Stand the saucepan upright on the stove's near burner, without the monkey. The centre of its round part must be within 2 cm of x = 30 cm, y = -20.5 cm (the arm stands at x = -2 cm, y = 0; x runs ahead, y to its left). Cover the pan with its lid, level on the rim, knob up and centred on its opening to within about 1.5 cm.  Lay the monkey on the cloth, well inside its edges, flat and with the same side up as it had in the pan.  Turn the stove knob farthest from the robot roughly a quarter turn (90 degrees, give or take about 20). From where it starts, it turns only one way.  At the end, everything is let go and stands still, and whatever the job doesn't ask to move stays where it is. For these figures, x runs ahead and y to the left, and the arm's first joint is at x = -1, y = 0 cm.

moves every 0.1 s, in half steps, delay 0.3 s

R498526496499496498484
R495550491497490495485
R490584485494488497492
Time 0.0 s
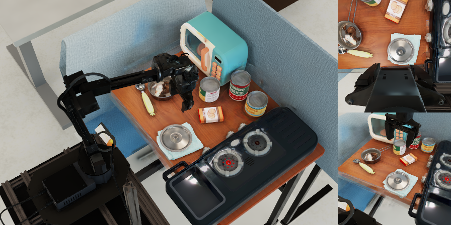C556 R508755430495600506451492587052

R489608481491486496500
R488606482492488498500
R489594483493488499500
R493576488495492498500
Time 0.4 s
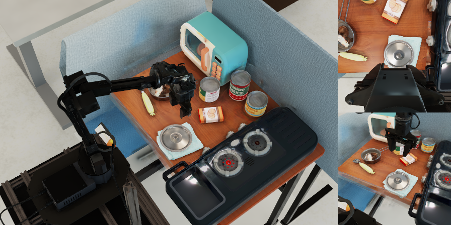C556 R508767429499600505447496585037

R494568489496494500500
R496554493498494501500
R496542493
R498522496
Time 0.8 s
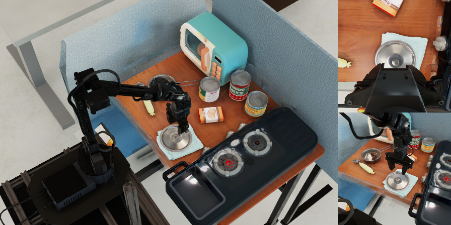C556 R506785427501600501443500582037

R498508496
R500502496
hold
R500500496
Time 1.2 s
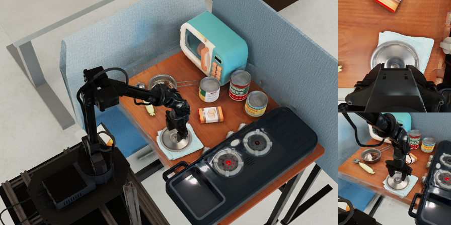C556 R506792426501600501442500581037

hold
hold
hold
hold
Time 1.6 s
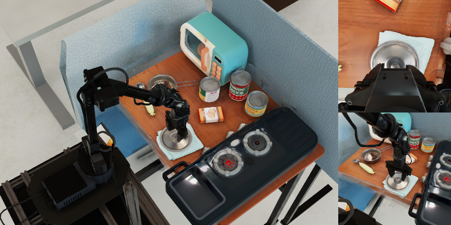C556 R506792426501600500441500581037

R501512502500502500491
R501524502500502500491
R497528499501502502495
R497526499
R499516498499504503479
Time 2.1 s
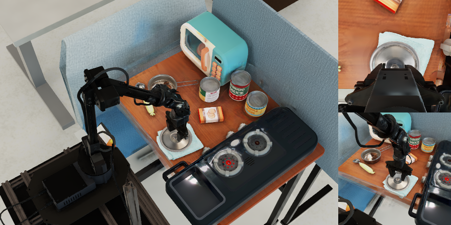C556 R506793426502600501441500580031

R497508499499502503479
R500502500500502500490
R500500500500502500492
R498502501500502500492
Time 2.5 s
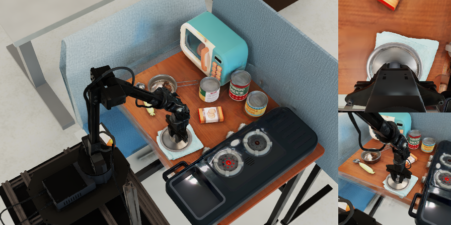C556 R506797426501600500441500580017

R500502500500502500492
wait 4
R506466499499500498490
R515430498500498496490
R529414495
R551406497502498495490
R587432484501498497490
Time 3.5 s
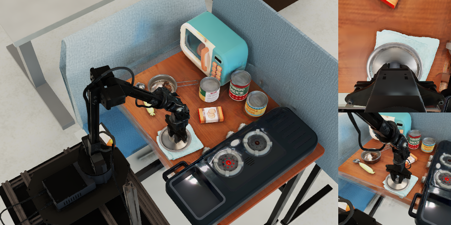C556 R505795426499600499441500581017

R618460474497498499490
R637484470498502501490
R637500470501500502490
R636502468
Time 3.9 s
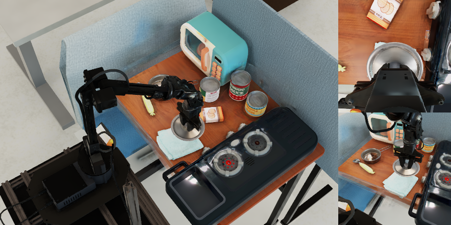C556 R518780426501600501439500579017

R633500468499500503490
R613506472
R594508476500500500490
R566518482
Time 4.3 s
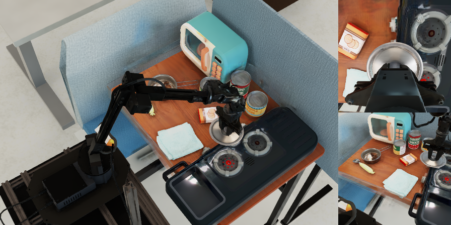C556 R546779421501600500438501578017

R548524487
R524532489
R510536492
R503516494
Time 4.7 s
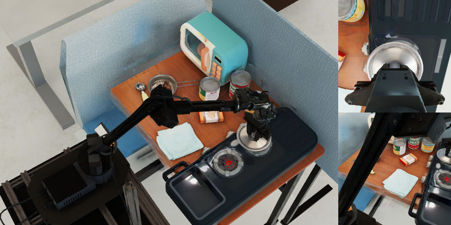C556 R562781418501600500438501578016

R503504496
hold
hold
hold
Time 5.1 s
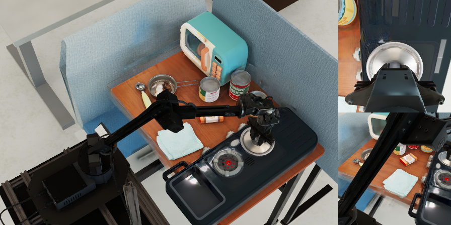C556 R566786417501600500438501578017

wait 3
R499500498500498500520
R499502498500498500520
R497464511501500497514
R492432527
R449448556502498499509
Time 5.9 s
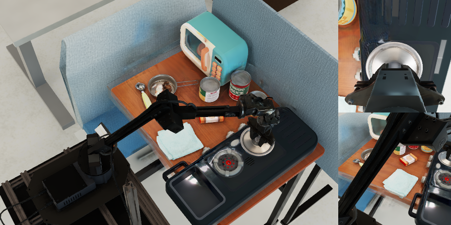C556 R566786416501600500437501578027

R412474585502498495509
R386480604500492496505
R383480603498490496500
R386480600498490496500
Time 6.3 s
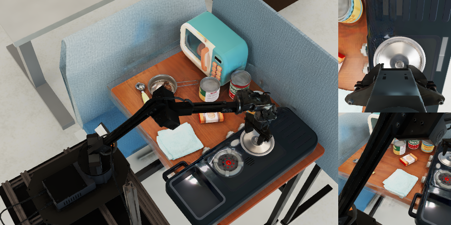C556 R560782420500600500440500580041

R388484596500492496500
R386486595500492496500
R381488595501490497500
R384488596503490496500
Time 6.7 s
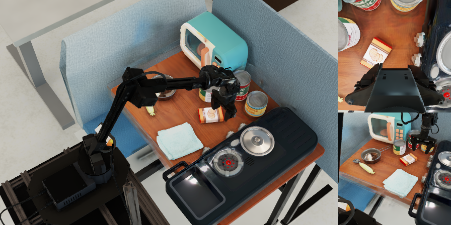C556 R537781440499600500438499579043

R384488596503490496500
R392498585499490498500
R400510576497490499500
R429532553499492498500
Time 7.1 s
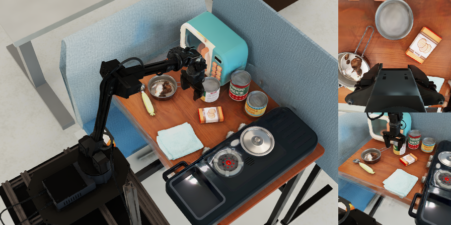C556 R515781458500600500438499578043

R451546536501492497500
R475550514
R490544503
R497522499
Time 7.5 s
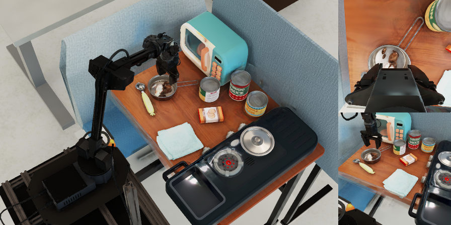C556 R498784472501600501435499576043

R495502498
R498494501
R498494501
R496494500
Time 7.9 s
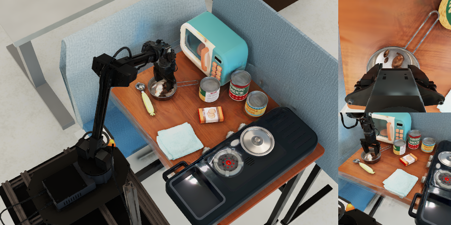C556 R497792473500600500434500575043

R496496500
R498496501
hold
hold
hold
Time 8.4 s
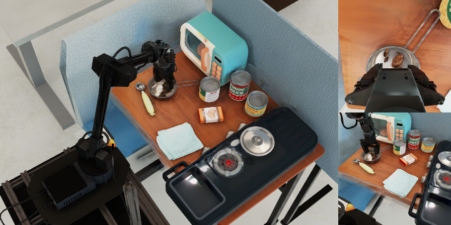C556 R496792473500600499434501575043

R504514498
R508528498502502499500
R505532497
R501532497499504503500
R499520498500504504471
R501508497499502503471
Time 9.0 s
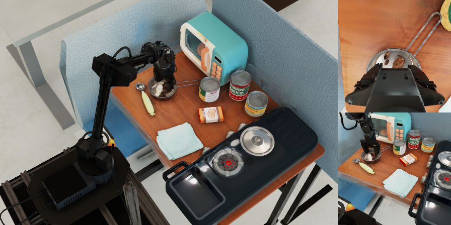C556 R497794474502600502434500575043

R501502497501502502483
R502502499501502502485
R501502497501502502486
R500500500501502502486
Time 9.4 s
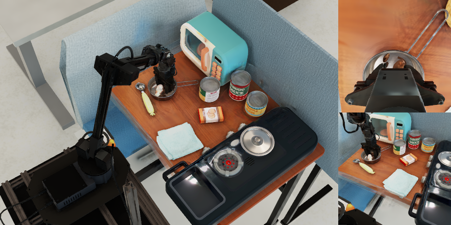C556 R497797473502600501434500575030

hold
hold
hold
hold
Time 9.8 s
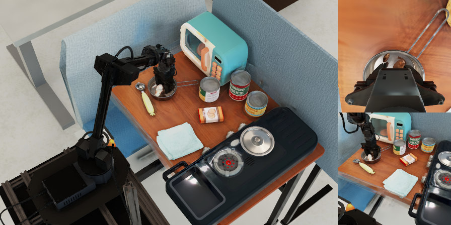C556 R496797473501600501434500575029

R505470504
R507438512502500499490
R510426515
R516420516503498494490
R515424506502500495490
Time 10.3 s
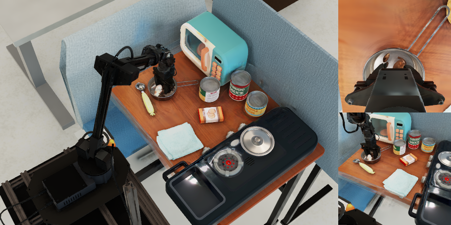C556 R496796473499600499434500575029

R514428497
R521450452503506496490
R530470406502510495490
R534484371501520497490
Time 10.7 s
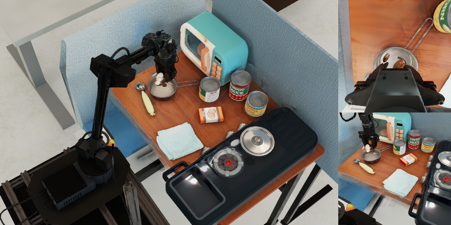C556 R497784475499600500434500575029

R536490362504526498490
R535492360504526498490
R535492364503526496490
R530504385501522497490
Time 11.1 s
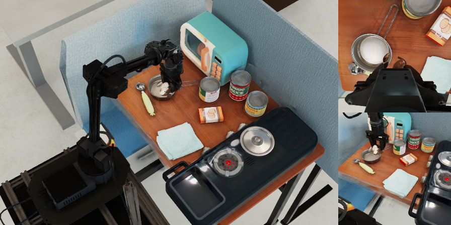C556 R502777456500600500441500581029

R525516404501520497490
R515540437500514500490
R508558461498510501490
R502564487
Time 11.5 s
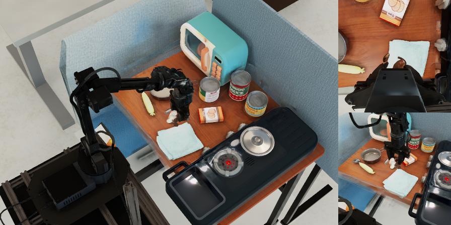C556 R508778432501600500453500588029

R495572496499498503490
R497558499
R496546500
R497524499
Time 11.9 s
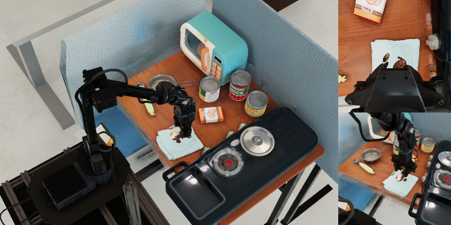C556 R510787425502600501458500591029

R497508499
hold
hold
R498502501500500500514
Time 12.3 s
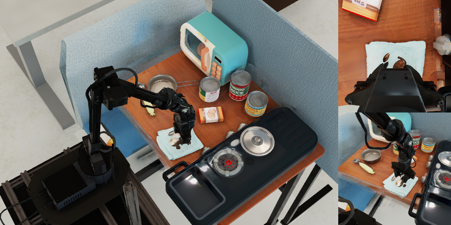C556 R510796425502600501457500590029

R498502501500500500515
R500500500500500500510
hold
hold
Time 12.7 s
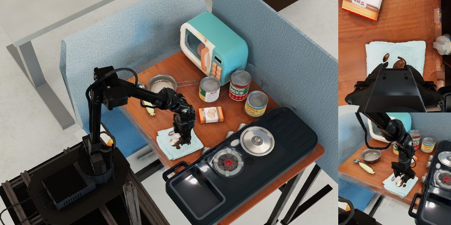C556 R510796425502600501457500590036

hold
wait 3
R507468501499498498500
R515438498
R516426509500502496500
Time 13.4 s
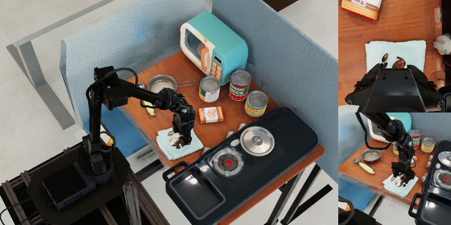C556 R510796425501600501457500590041

R518422524501506490500
R510452568503512485500
R509480607505514479500
R498494638506510478500
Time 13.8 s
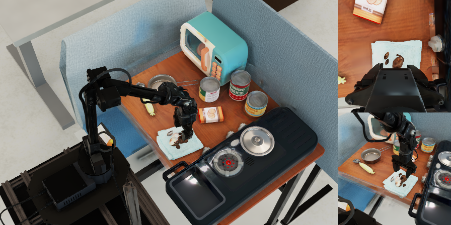C556 R511787426500600501459499591041

R499498647507514476500
R496500642506512478500
R492502635503510480500
R495516610504510482500
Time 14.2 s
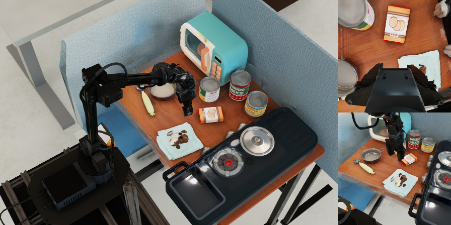C556 R513782447515599503476500597041

R496528591504506486500
R497540548501502493500
R497546515
R498528501
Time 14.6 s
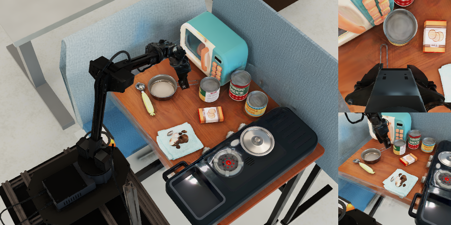C556 R513782469528596505486499599041

R499508498
hold
hold
hold
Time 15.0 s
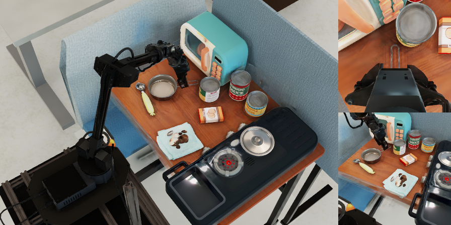C556 R513789475531595506487498599041

R500514500497498499491
R500528500497498499491
R499534498498500501494
R498532496
R499518498497498499475
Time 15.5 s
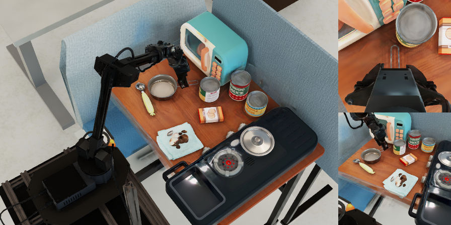C556 R513791475532595506487498599036

R499508498497500499476
R498502501500500500488
R500502500500500500491
R498502501500500500491
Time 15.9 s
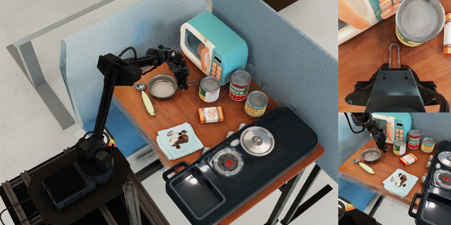C556 R513795475532595505487499599019

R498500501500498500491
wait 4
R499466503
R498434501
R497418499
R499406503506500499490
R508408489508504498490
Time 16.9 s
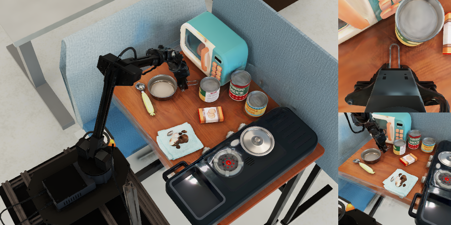C556 R513794474531595503486502599018

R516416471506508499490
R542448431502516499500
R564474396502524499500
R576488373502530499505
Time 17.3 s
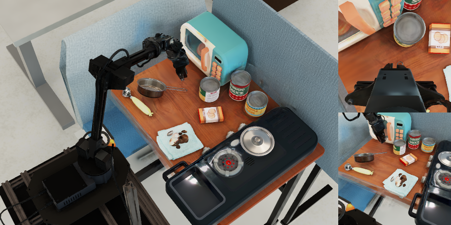C556 R512779473531595504485501599006

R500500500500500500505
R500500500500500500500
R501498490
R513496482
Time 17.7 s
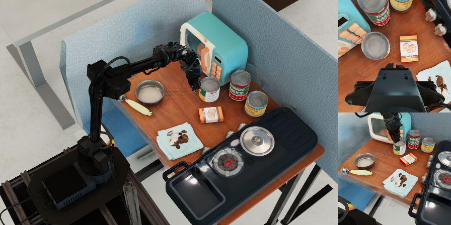C556 R522774457533595501497500600005

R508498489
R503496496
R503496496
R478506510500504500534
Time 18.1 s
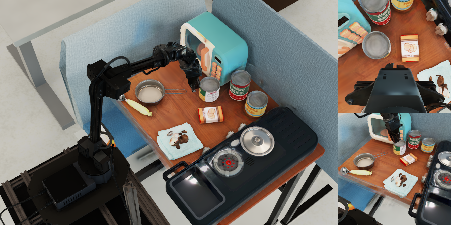C556 R521774458532595501496500600006

R455516522502506499534
R433534532500506500520
R420542542499504503500
R433548532
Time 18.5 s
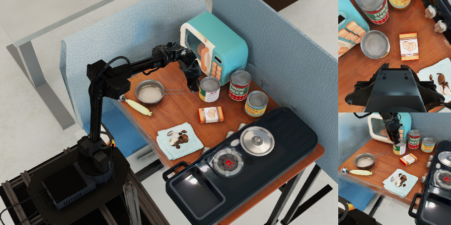C556 R520775458532595500500500600028

R451548523500500500500
R474546510
R486542503
R495524498
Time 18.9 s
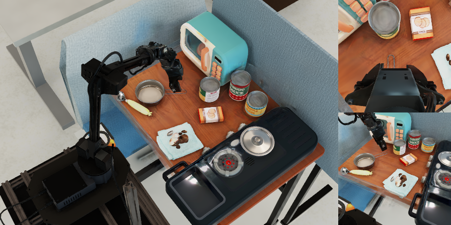C556 R507782465532595501504498600039

R496510497
hold
hold
R493516508498496501500
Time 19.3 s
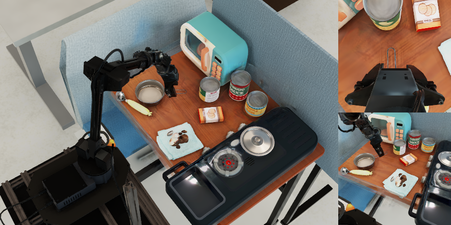C556 R504789465532595500504499600039

R489528513
R490536510497496499493
R493536504497496499493
R496520500498500501470
R497508499498500501474
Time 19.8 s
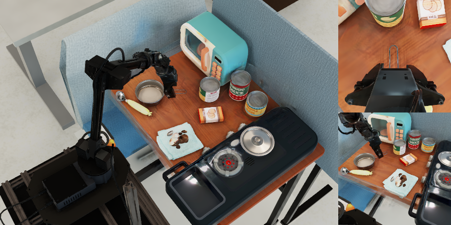C556 R503792467532595500503499600038

R498500501500500500487
R498502501500500500490
R498500501500500500490
R500500500500500500490
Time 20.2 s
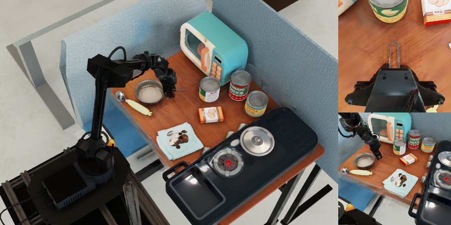C556 R503796467532595500502500600018

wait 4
R502470504
R504436507
R502422504
R508410510508500498490
R515416494508502498490
R523422480506506499490
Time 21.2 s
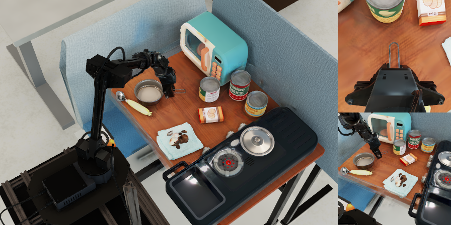C556 R503791466531595496502504600018

R547446444504510500490
R574470411504516498490
R585484394504522498490
R584492387504522498490
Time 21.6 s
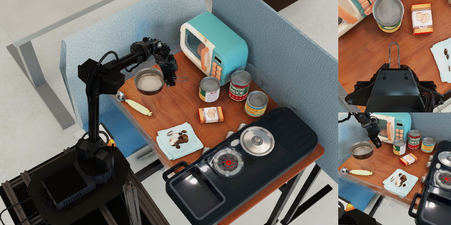C556 R505777465531595499500501600018

R585494389502522499490
R588494390502524499490
R587496388502522499490
R587494388502522499490
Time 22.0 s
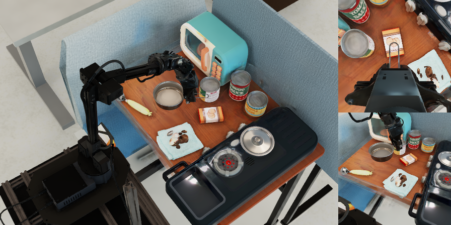C556 R520775446531595495511501599018

R586494386502522499490
R581494387502522499490
R579494386502522499490
R580494388502520499490
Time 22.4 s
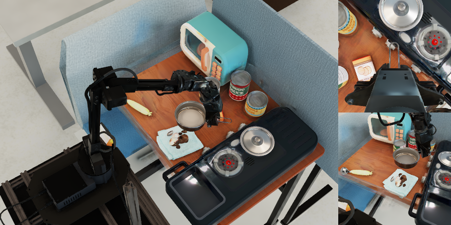C556 R536775425530595492522502598018

R564502401501518502490
R554508415502516499490
R539520442502512499490
R528528459502508499490
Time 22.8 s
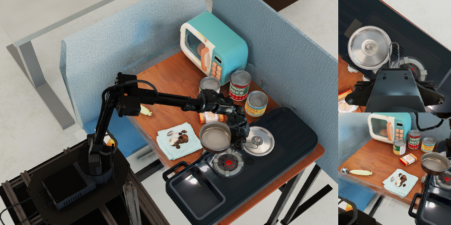C556 R552775405530595488533501594018

R515532478
R505536488
R500518491
R499504494
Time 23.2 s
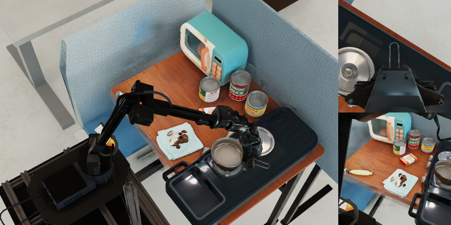C556 R559781395528595487539502592018

R497502495
R496502493
R499502494
R499502494
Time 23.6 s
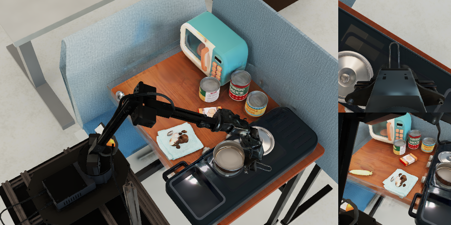C556 R560782394530594487539500592018

R500502496
R497502495
hold
hold
hold
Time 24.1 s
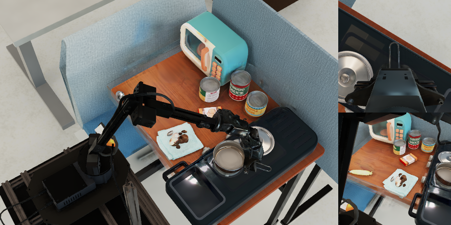C556 R560782394530594487539500592018

R499502498499500503519
R501500497499500503519
R502500499501500502513
R501496502
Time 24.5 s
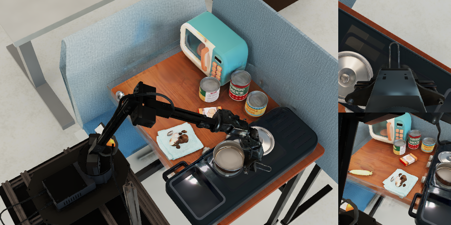C556 R560782394531594487539499592020

R506458506499498498500
R510422506498498496500
R516436525499472503500
R518456545500448512500
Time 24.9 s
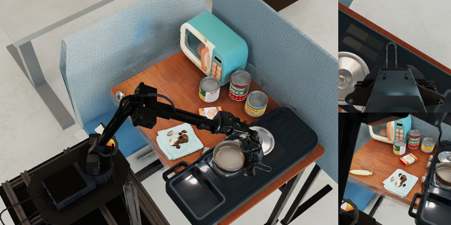C556 R559783393528595487540501592035

R515484556499438519500
R515500560497430520500
R513506566497430520500
R512504564497430520500
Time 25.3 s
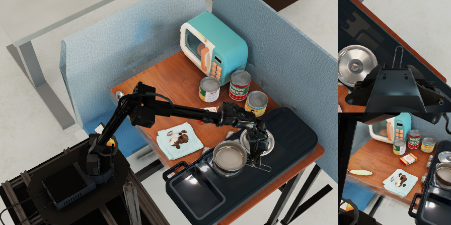C556 R561772396525597492517504598035

R512504559499434519500
R512508555498440517500
R510518547499450514500
R507524542500458512500
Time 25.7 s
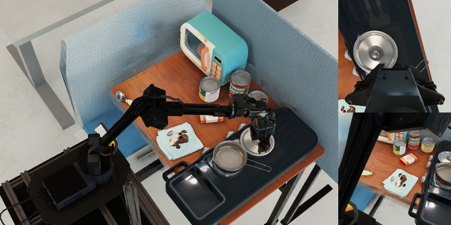C556 R564773407512599499465505594035

R503534530499474507500
R503544521500488504500
R501528513501494502500
R500510509
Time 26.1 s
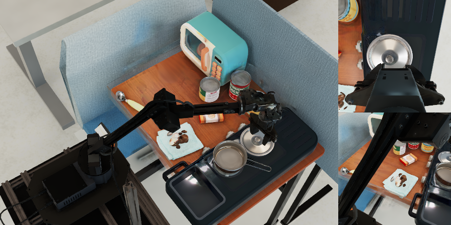C556 R565776414502600499436502577035

R499500510
R500500509
R500500509
R500498509
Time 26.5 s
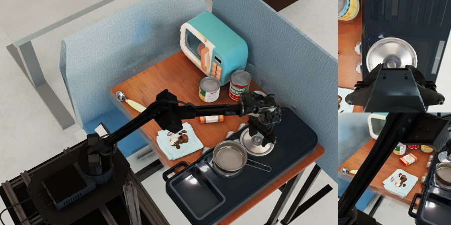C556 R565781415501600499434501575035

R501500506
R499500507
R500498504
hold
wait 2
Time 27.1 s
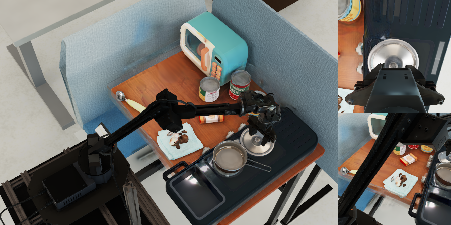C556 R565781416501600500433501575035

hold
R499512503500498500492
R498524505500498500492
R498526508
R498524508
R499516503499500503479
R498510501499500503479
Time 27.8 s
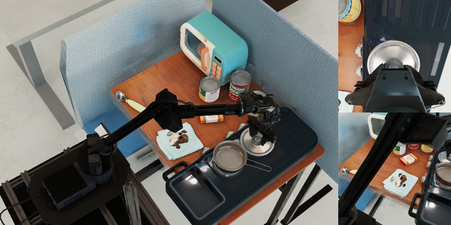C556 R566783417502600500433501574029

R497506499499500503491
R497504499499500503492
R500504500501500502492
R499506498501500502492
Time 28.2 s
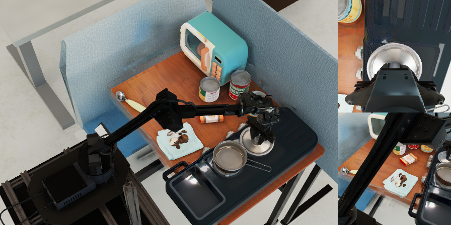C556 R566785418502600500432501574016

R496506497
R497504499
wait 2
R502474499
R504446495
R504432495
R507422496
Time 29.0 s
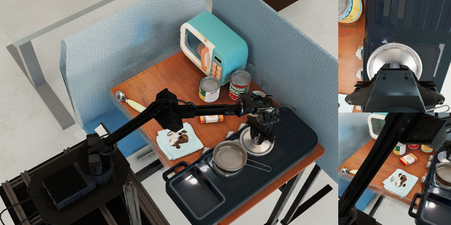C556 R565785418501600501432500573016

R490432485501480493490
R471452473501458493490
R450468459499446494490
R444474449501438493490
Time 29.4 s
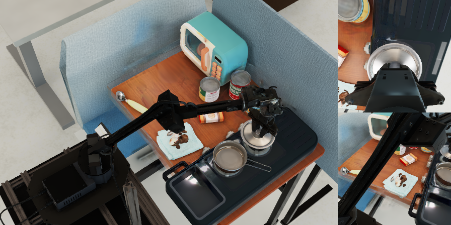C556 R565775418498600501429498570016

R441478448499440494490
R446480452499444494490
R453484460499454494490
R461488467499464494490
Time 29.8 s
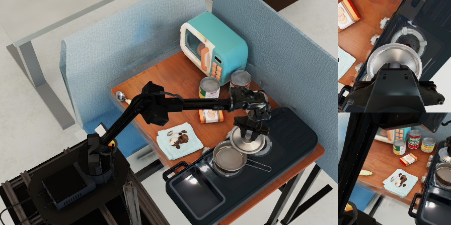C556 R555773411498600501405498532016

R473492472500472496490
R478498478498476496490
R489514483498488496490
R494528489499498498490
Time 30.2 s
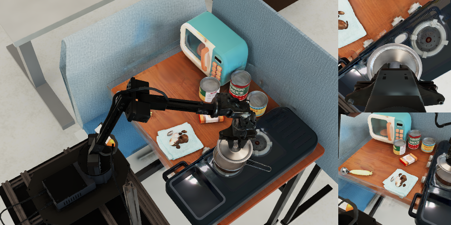C556 R546772405499600501400499497016

R497522490
R501514493
R503512496
R501512497499500498490
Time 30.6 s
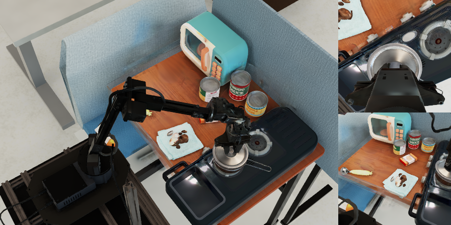C556 R543776403500600501401500488016

R499510498
R499508498
R496508497
R498506496
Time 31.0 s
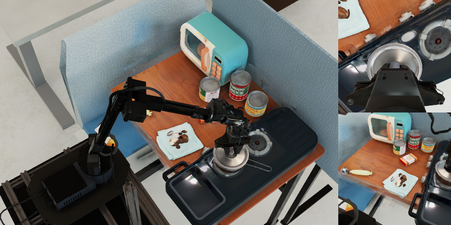C556 R544777403501600501401501488016

R498506496
R498506496
R499504498
R499506498
R499504498
R499504498
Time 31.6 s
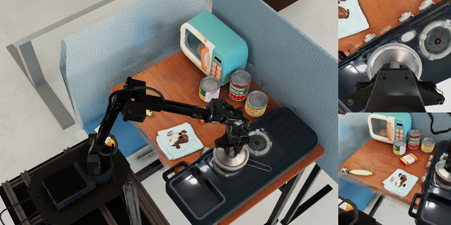C556 R544777403502600501401502488016

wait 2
R497496495
R496492493501500497490
R497502495500500500490
R496510493
R497506495
R497504495
R498504496
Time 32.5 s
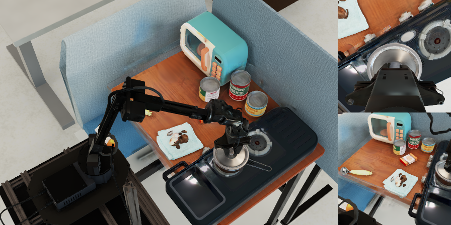C556 R544777403503600501401503488016

R499506494
R498504496
R498504496
R497504495
R498504496
R498504496
R500502496
hold
R498504496
R498504496
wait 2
R499500498501502502519
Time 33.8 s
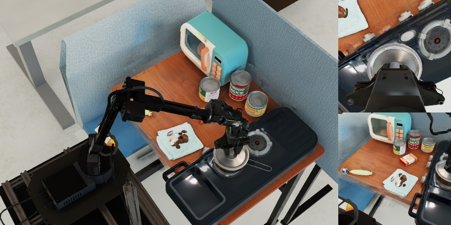C556 R544777402504600501401504488016

R497502499501502502519
R506472511500498500513
R515434528502492495500
R530454570497476495473
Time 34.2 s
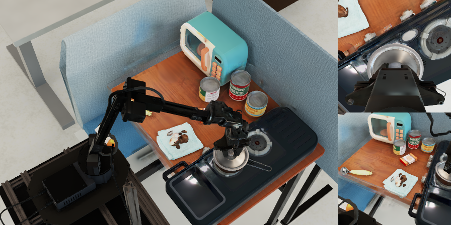C556 R543779402502600501401503489026

R540476610493462492473
R539492645496452493486
R538494652498450492500
R538488643498454492500
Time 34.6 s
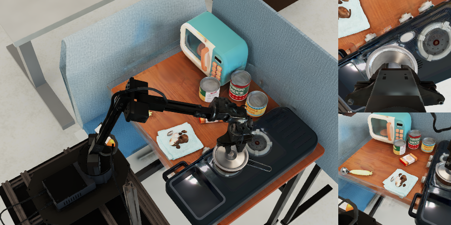C556 R546776406499600499402499482014

R536490635498456492500
R533512605501466493500
R529530578502476492500
R526534538503488494500
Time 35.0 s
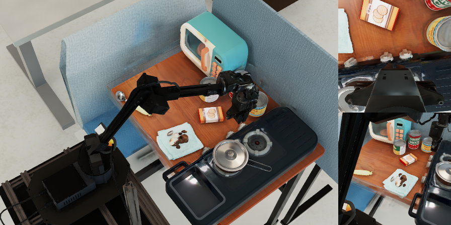C556 R553779433500600496412498453004

R524528514502496492500
R517518502502498492500
R511512499502500492500
R506488494504500491500
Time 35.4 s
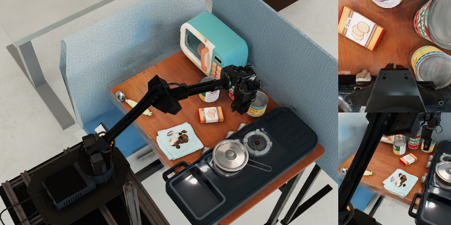C556 R557790444499600495419496441004

R501472493504498491500
R504464498504498491500
R508468502504500491500
R511468508504500491500
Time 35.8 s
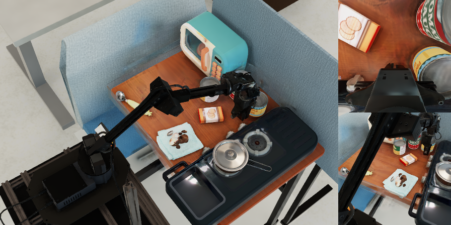C556 R557796443501600495420498440004

R509470509504500491500
R509470509503500494500
R509470509503500494500
R507478505503500494500
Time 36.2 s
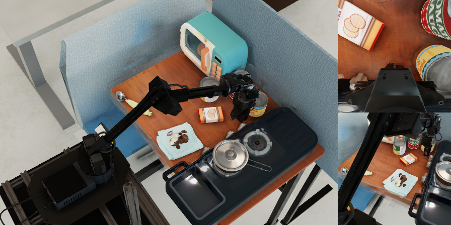C556 R557796442501600495420498440004

R506482506
R503486505
R501494502
hold
hold
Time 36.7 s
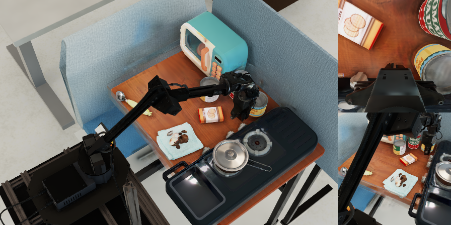C556 R557794442503600496420500440004

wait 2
R501498493
R502496483498500501500
R499500482
R498502485502500499500
R491504484
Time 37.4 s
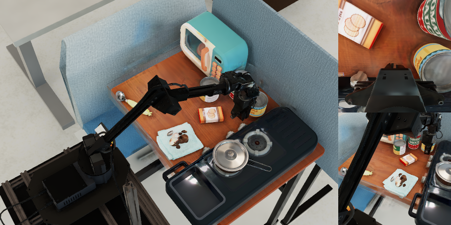C556 R558794442504600496420500440004

R488504486
R486504487
R483508486
R487518489497500504500
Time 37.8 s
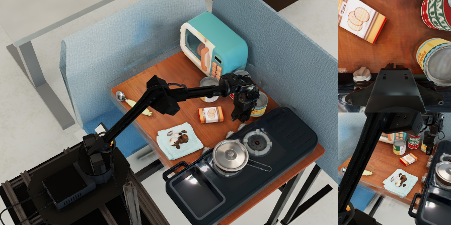C556 R557793439505600496420502440004

R490528490
R493522492
R494518494
R493518492
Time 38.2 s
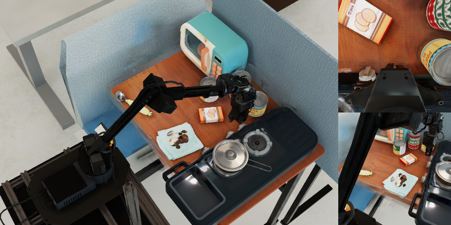C556 R555792438506600497420503440004

R493516492
R493516492
R494516494
R496514493
R497512495
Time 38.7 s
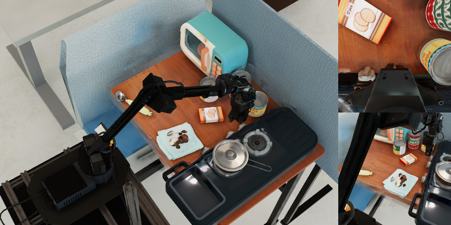C556 R556793438507600497420504440004

hold
hold
hold
hold
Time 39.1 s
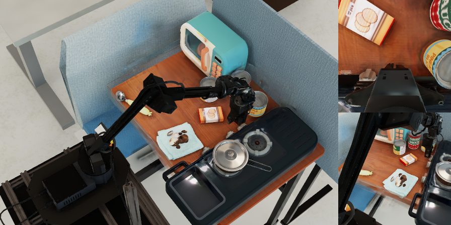C556 R555794438505600497420502440004

hold
R496484509
R492466518501504497500
R484442516
R478418510502498499500
R454408512502494499500
R430414518503492496500
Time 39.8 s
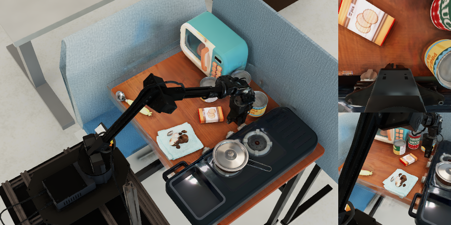C556 R554794437503600496419500442004

R394448536505488497528
R371476553508482498528
R363488553508480498516
R361488550507480496500
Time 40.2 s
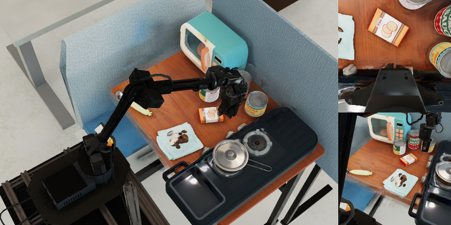C556 R543781437502600496420499441010

R360490548508478498500
R360490548508478498500
R362494544507480501500
R364492543507480501500
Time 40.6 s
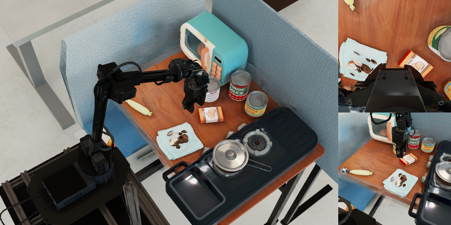C556 R516781444501600497427499432031

R384502539507482501500
R401510532507484501500
R429530521504488500500
R449546515503490501500
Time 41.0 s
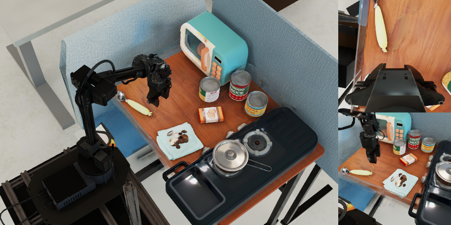C556 R490782450500600498435499424031

R469544510
R481540506
R489518506
R491502505
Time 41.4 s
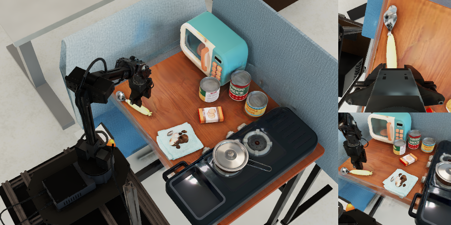C556 R479789453500600501440501420031

R495496507
R493494508
R493494508
R493494508
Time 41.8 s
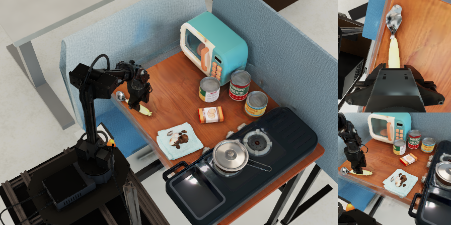C556 R478794453500600500440500420031

R497496506
R498496505
hold
hold
hold
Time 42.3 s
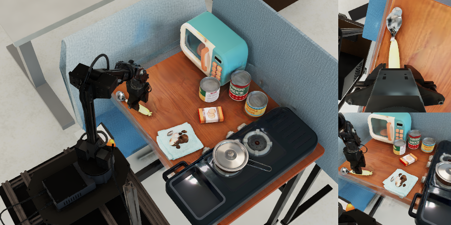C556 R477794454499600500441500420031

hold
R501512502
R498528501
R499530498
R496534493
R498520496498500501479
R497510495496500502479
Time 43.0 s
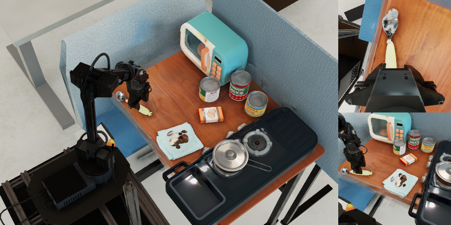C556 R477796455501600503441502420031

R500502496498500501489
R500502496498500501492
R499502498498500501492
R500504496498502501492
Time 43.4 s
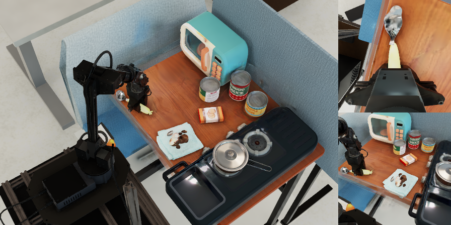C556 R477799455500600502441502420020

R500502496
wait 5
R507486505500506500490
R517470514504512498490
R521478513502530499490
R524492514500546500490
R525496512499548498490
R524496510501550497490
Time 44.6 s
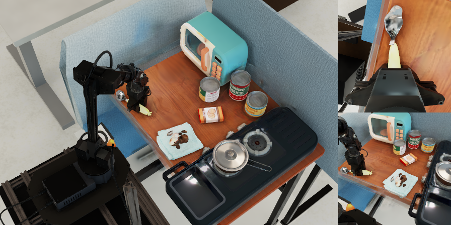C556 R477798454499600500435499424020

R525498512504542498490
R526500513504536498490
R519506510503522496490
R515512510503508496490
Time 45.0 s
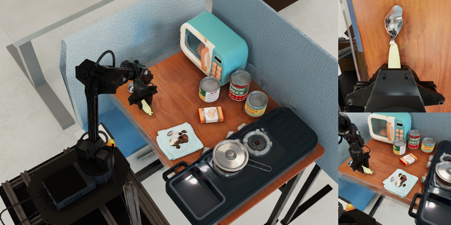C556 R480797456499600500412500452020

R511508508
R508500507
R506500503
R506500503
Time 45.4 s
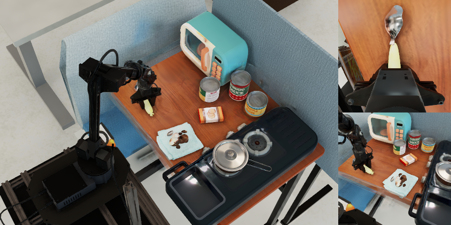C556 R482799457500600500406500465020

R506500503
R506500503
R506500503
R504500503
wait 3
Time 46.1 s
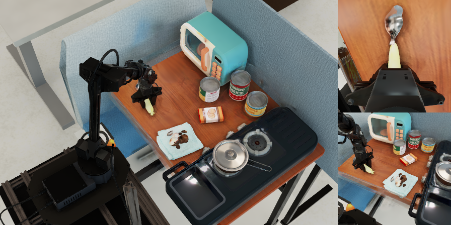C556 R483799458500600501406501466020

R500500500500500500517
R501500502500500500517
R502500499500500500511
R501496502
R499496503
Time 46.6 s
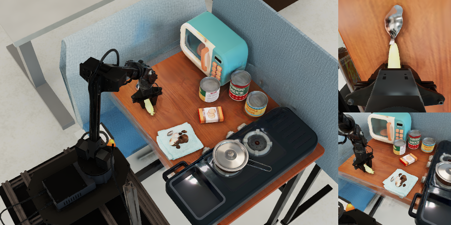C556 R483800458500600501406500466029

R499496503
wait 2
R499468503501498502516
R499438503503498501516
R508414507502498499509
R516406509
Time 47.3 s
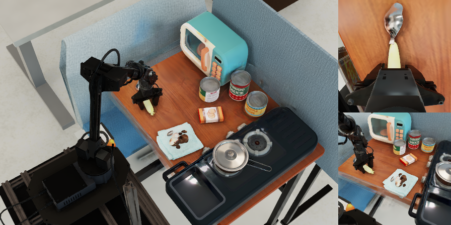C556 R483799458500600500406500466038

R525406512
R528410510
R523430508
R519450505
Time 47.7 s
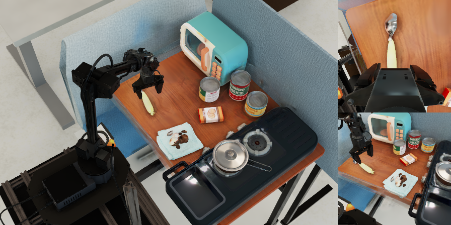C556 R485783459499600500406499465050

R509474500
R504490498
hold
R498498496
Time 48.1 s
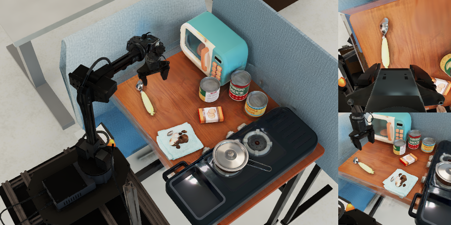C556 R489771461500600501406500465050

hold
hold
hold
hold
hold
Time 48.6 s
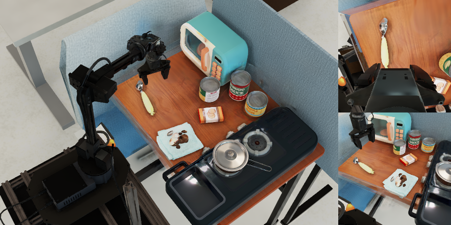C556 R489770461500600501406500465050

R486524496501500502460
R473548492501502502460
R465564487498500501470
R464570485496498502489
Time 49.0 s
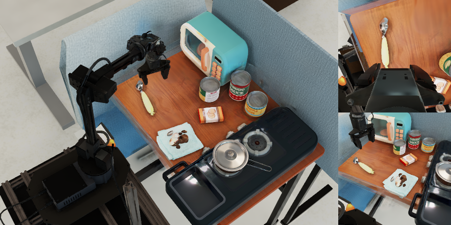C556 R489770461500600501406500465044

R465566487
R467560486
R476552490
R484544495
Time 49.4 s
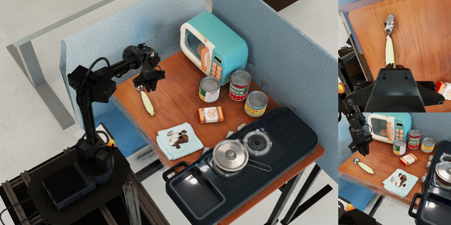C556 R486779459500600502406501466004

R492538498
R492536498
R493524499
R492514498
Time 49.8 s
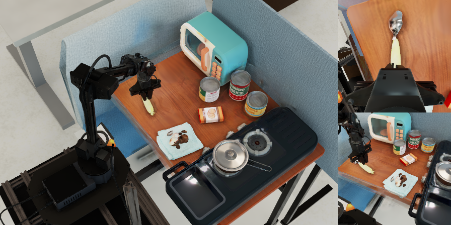C556 R482788457501600502406501465003

R493508499
R493508499
R493508499
R493506499
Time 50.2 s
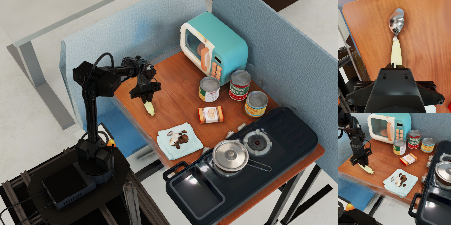C556 R482792457500600502406501465003

R495506498
hold
hold
hold
hold
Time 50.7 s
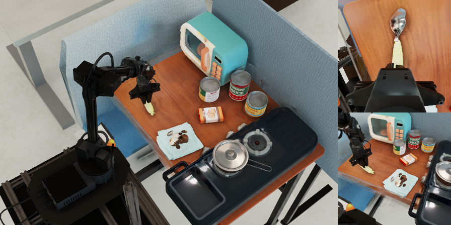C556 R481793457500600501406501465003

R504506498
R508514498500502500500
R505514497
R505510497
R508502502
R515500506500496500500
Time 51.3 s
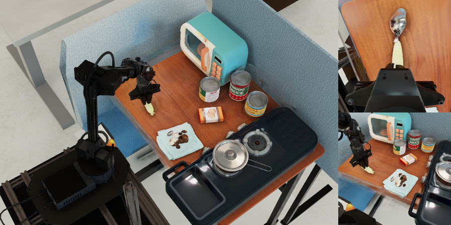C556 R481795457500600501406501465003

R516502505
R520504503
R521504500
R521502500
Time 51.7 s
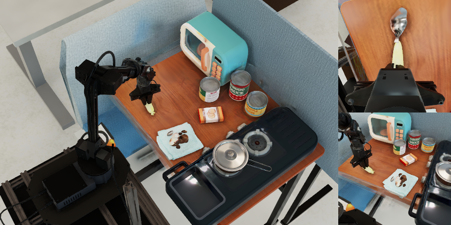C556 R482795458500600502407501464003

R513502499
R510504497
R505504497
R504504495
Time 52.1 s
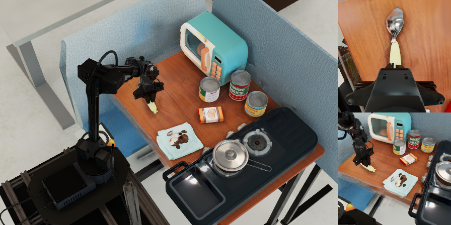C556 R485795459501600502407502463003

R506504494
R505504497
R505502497
R504502498
hold
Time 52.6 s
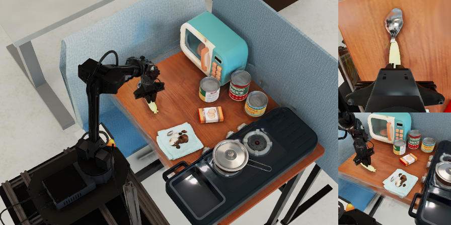C556 R485795459501600502407502463003

hold
hold
hold
R492496498
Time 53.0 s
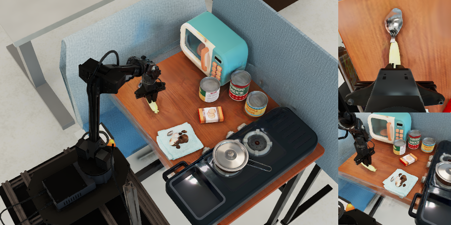C556 R486795459501600502407502464003

R481494495
R479494495502502499500
R476496497
R476496497
R473496497
R479486500
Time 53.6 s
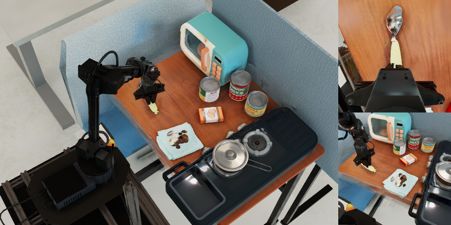C556 R485795458500600502406501466003

R489478506
R501484506
R508494502500496500500
R507494505
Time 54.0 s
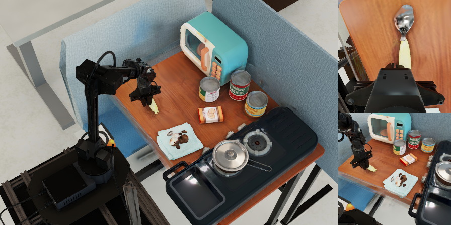C556 R482796456499600500406499466003

R501492506
R500492504
R500492504
R500490504
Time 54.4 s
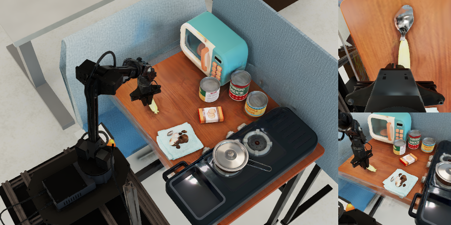C556 R482795457499600500406499465003

R497492504
R498494505
R500494504
R499496503
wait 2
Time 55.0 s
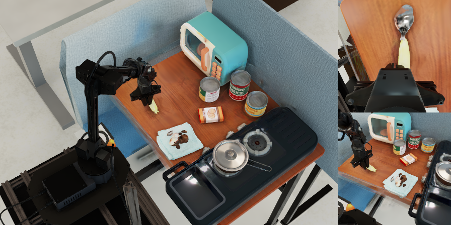C556 R482795457499600500406499465003

R508498502500502500500
R517498506502506499500
R523500508501502497500
R524502507499498498500
R518510504
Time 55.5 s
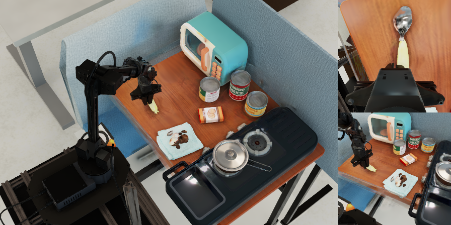C556 R483794458499600500406499465003

R513512502500500500500
R509512500
R507510501
R509506500
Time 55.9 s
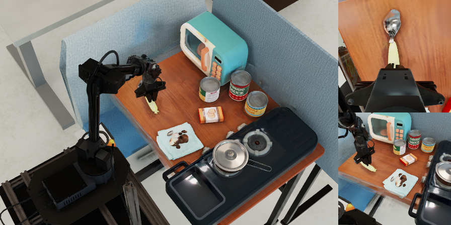C556 R486794459500600501407500464003

R511508499
R514508501
R517508502
R513508502
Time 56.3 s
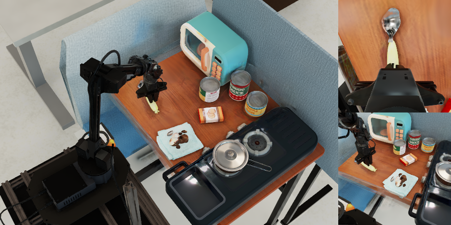C556 R487795460500600501407500464003

R510508501499502503500
R505494502499502503500
R505480502502502499500
R493478499502502499529
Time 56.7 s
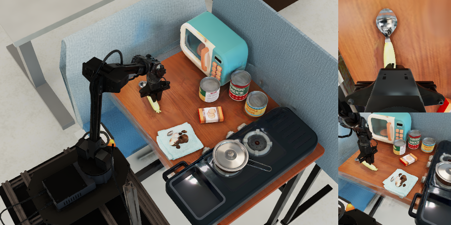C556 R490795461501600501407501464003

R481484495501504502529
R479490495501502502517
R484498495502502499500
R486510496498500501500
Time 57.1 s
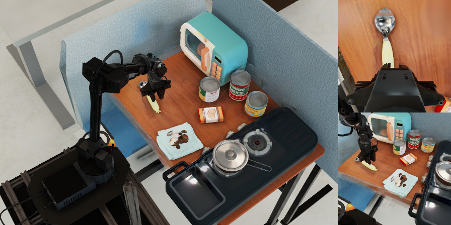C556 R490793461500600501407501464022

R490520494
R493516495
R495508498
R495506498
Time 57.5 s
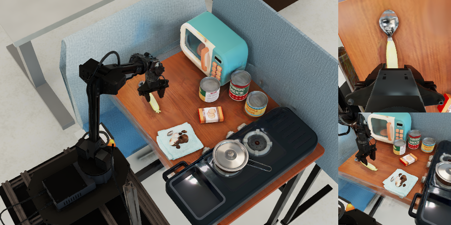C556 R488792460500600502406501466031

R495506498
R497506499
R496506500
R496504500
hold
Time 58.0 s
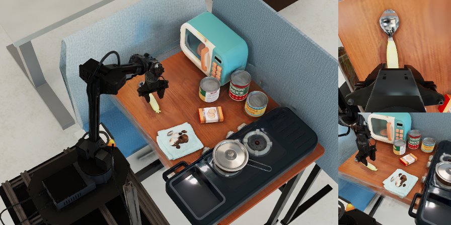C556 R488793460500600502406501465031

hold
hold
R498516501498494501500
R496528502498490501500
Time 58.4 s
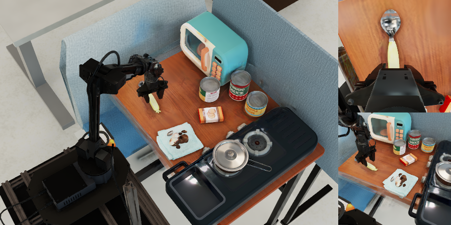C556 R487793460500600502406501465031

R496534500498490501500
R496532502498490501500
R497520499498494501479
R500506500500498500479
R501498502502498499489
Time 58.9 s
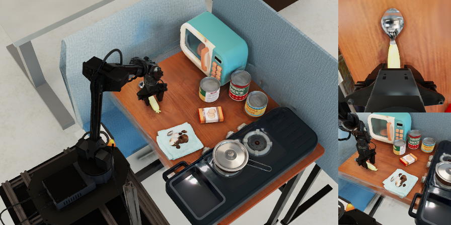C556 R487798460500600501408501462031

R500498500500498500491
R500498500500498500491
R501498502502498499491
R497488499502504499490
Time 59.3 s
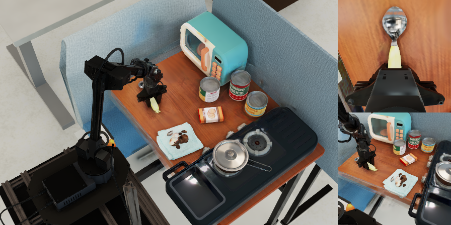C556 R487800460500600500408500460021

R491476496502506499490
R486484492502508499490
R484490493504508500490
R485508490498506501490
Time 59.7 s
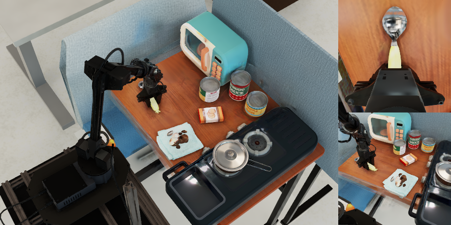C556 R486800460500600500408500460021

R489518492
R493514495
R498506496
hold
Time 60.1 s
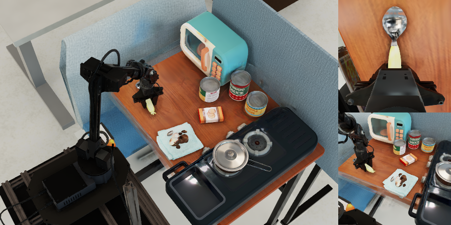C556 R483799458500600501407500465021

hold
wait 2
R500500500498500501516
R502500499498502501516
R501500502500500500511
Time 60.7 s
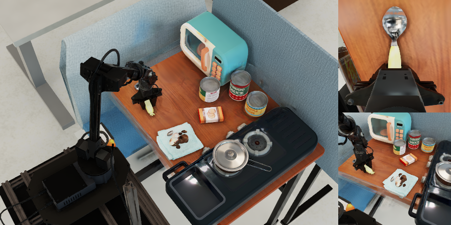C556 R483800458500600501406500465021

R500498500
R504466503502500499516
R508434507503498496516
R518410508503498496509
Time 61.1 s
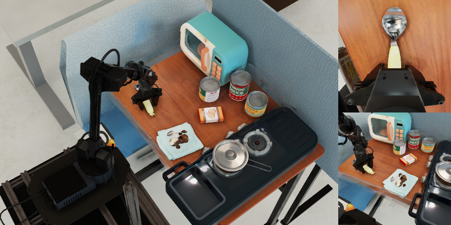C556 R483800458500600501406500465035

R530398513504498495500
R534402511
R535404510
R532424508
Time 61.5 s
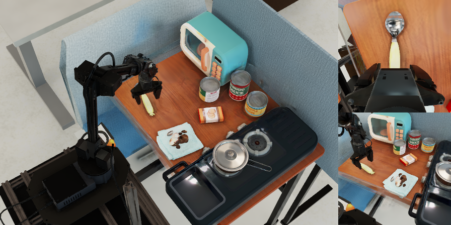C556 R483789458498600499407498464050

R523444505
R514470501
R511486499
R507494496
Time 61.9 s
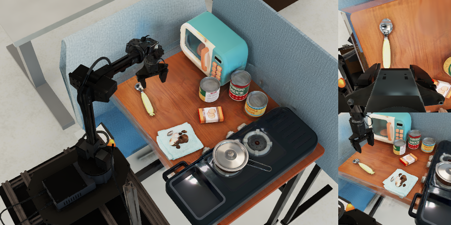C556 R488773461499600501407499464050

R507494496
R507494496
R506492499
R504494498
hold
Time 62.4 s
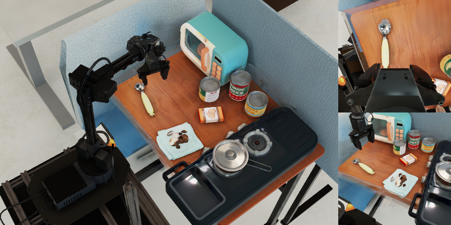C556 R489771461499600501407500464050

hold
hold
hold
hold
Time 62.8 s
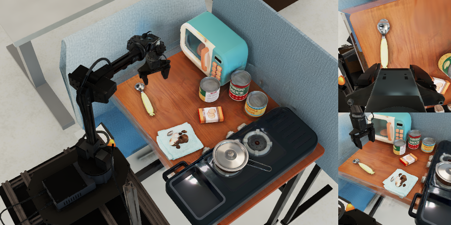C556 R489770461500600501407501464050

hold
hold
hold
hold
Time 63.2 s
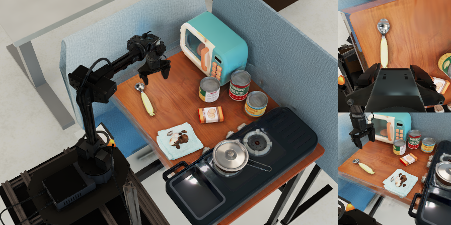C556 R490770461500600501407501464050

hold
hold
hold
hold
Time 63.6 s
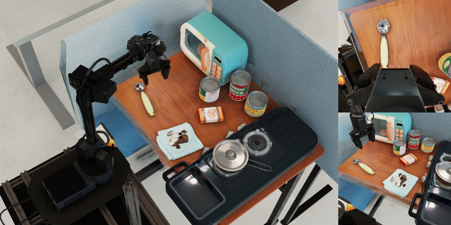C556 R490770461500600501407501464050

hold
hold
hold
hold
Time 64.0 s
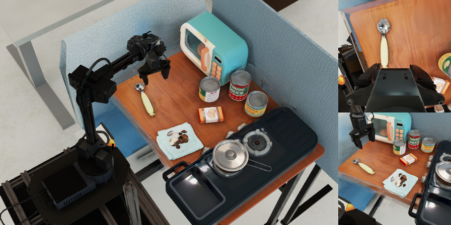C556 R490770461500600501407501464050

done
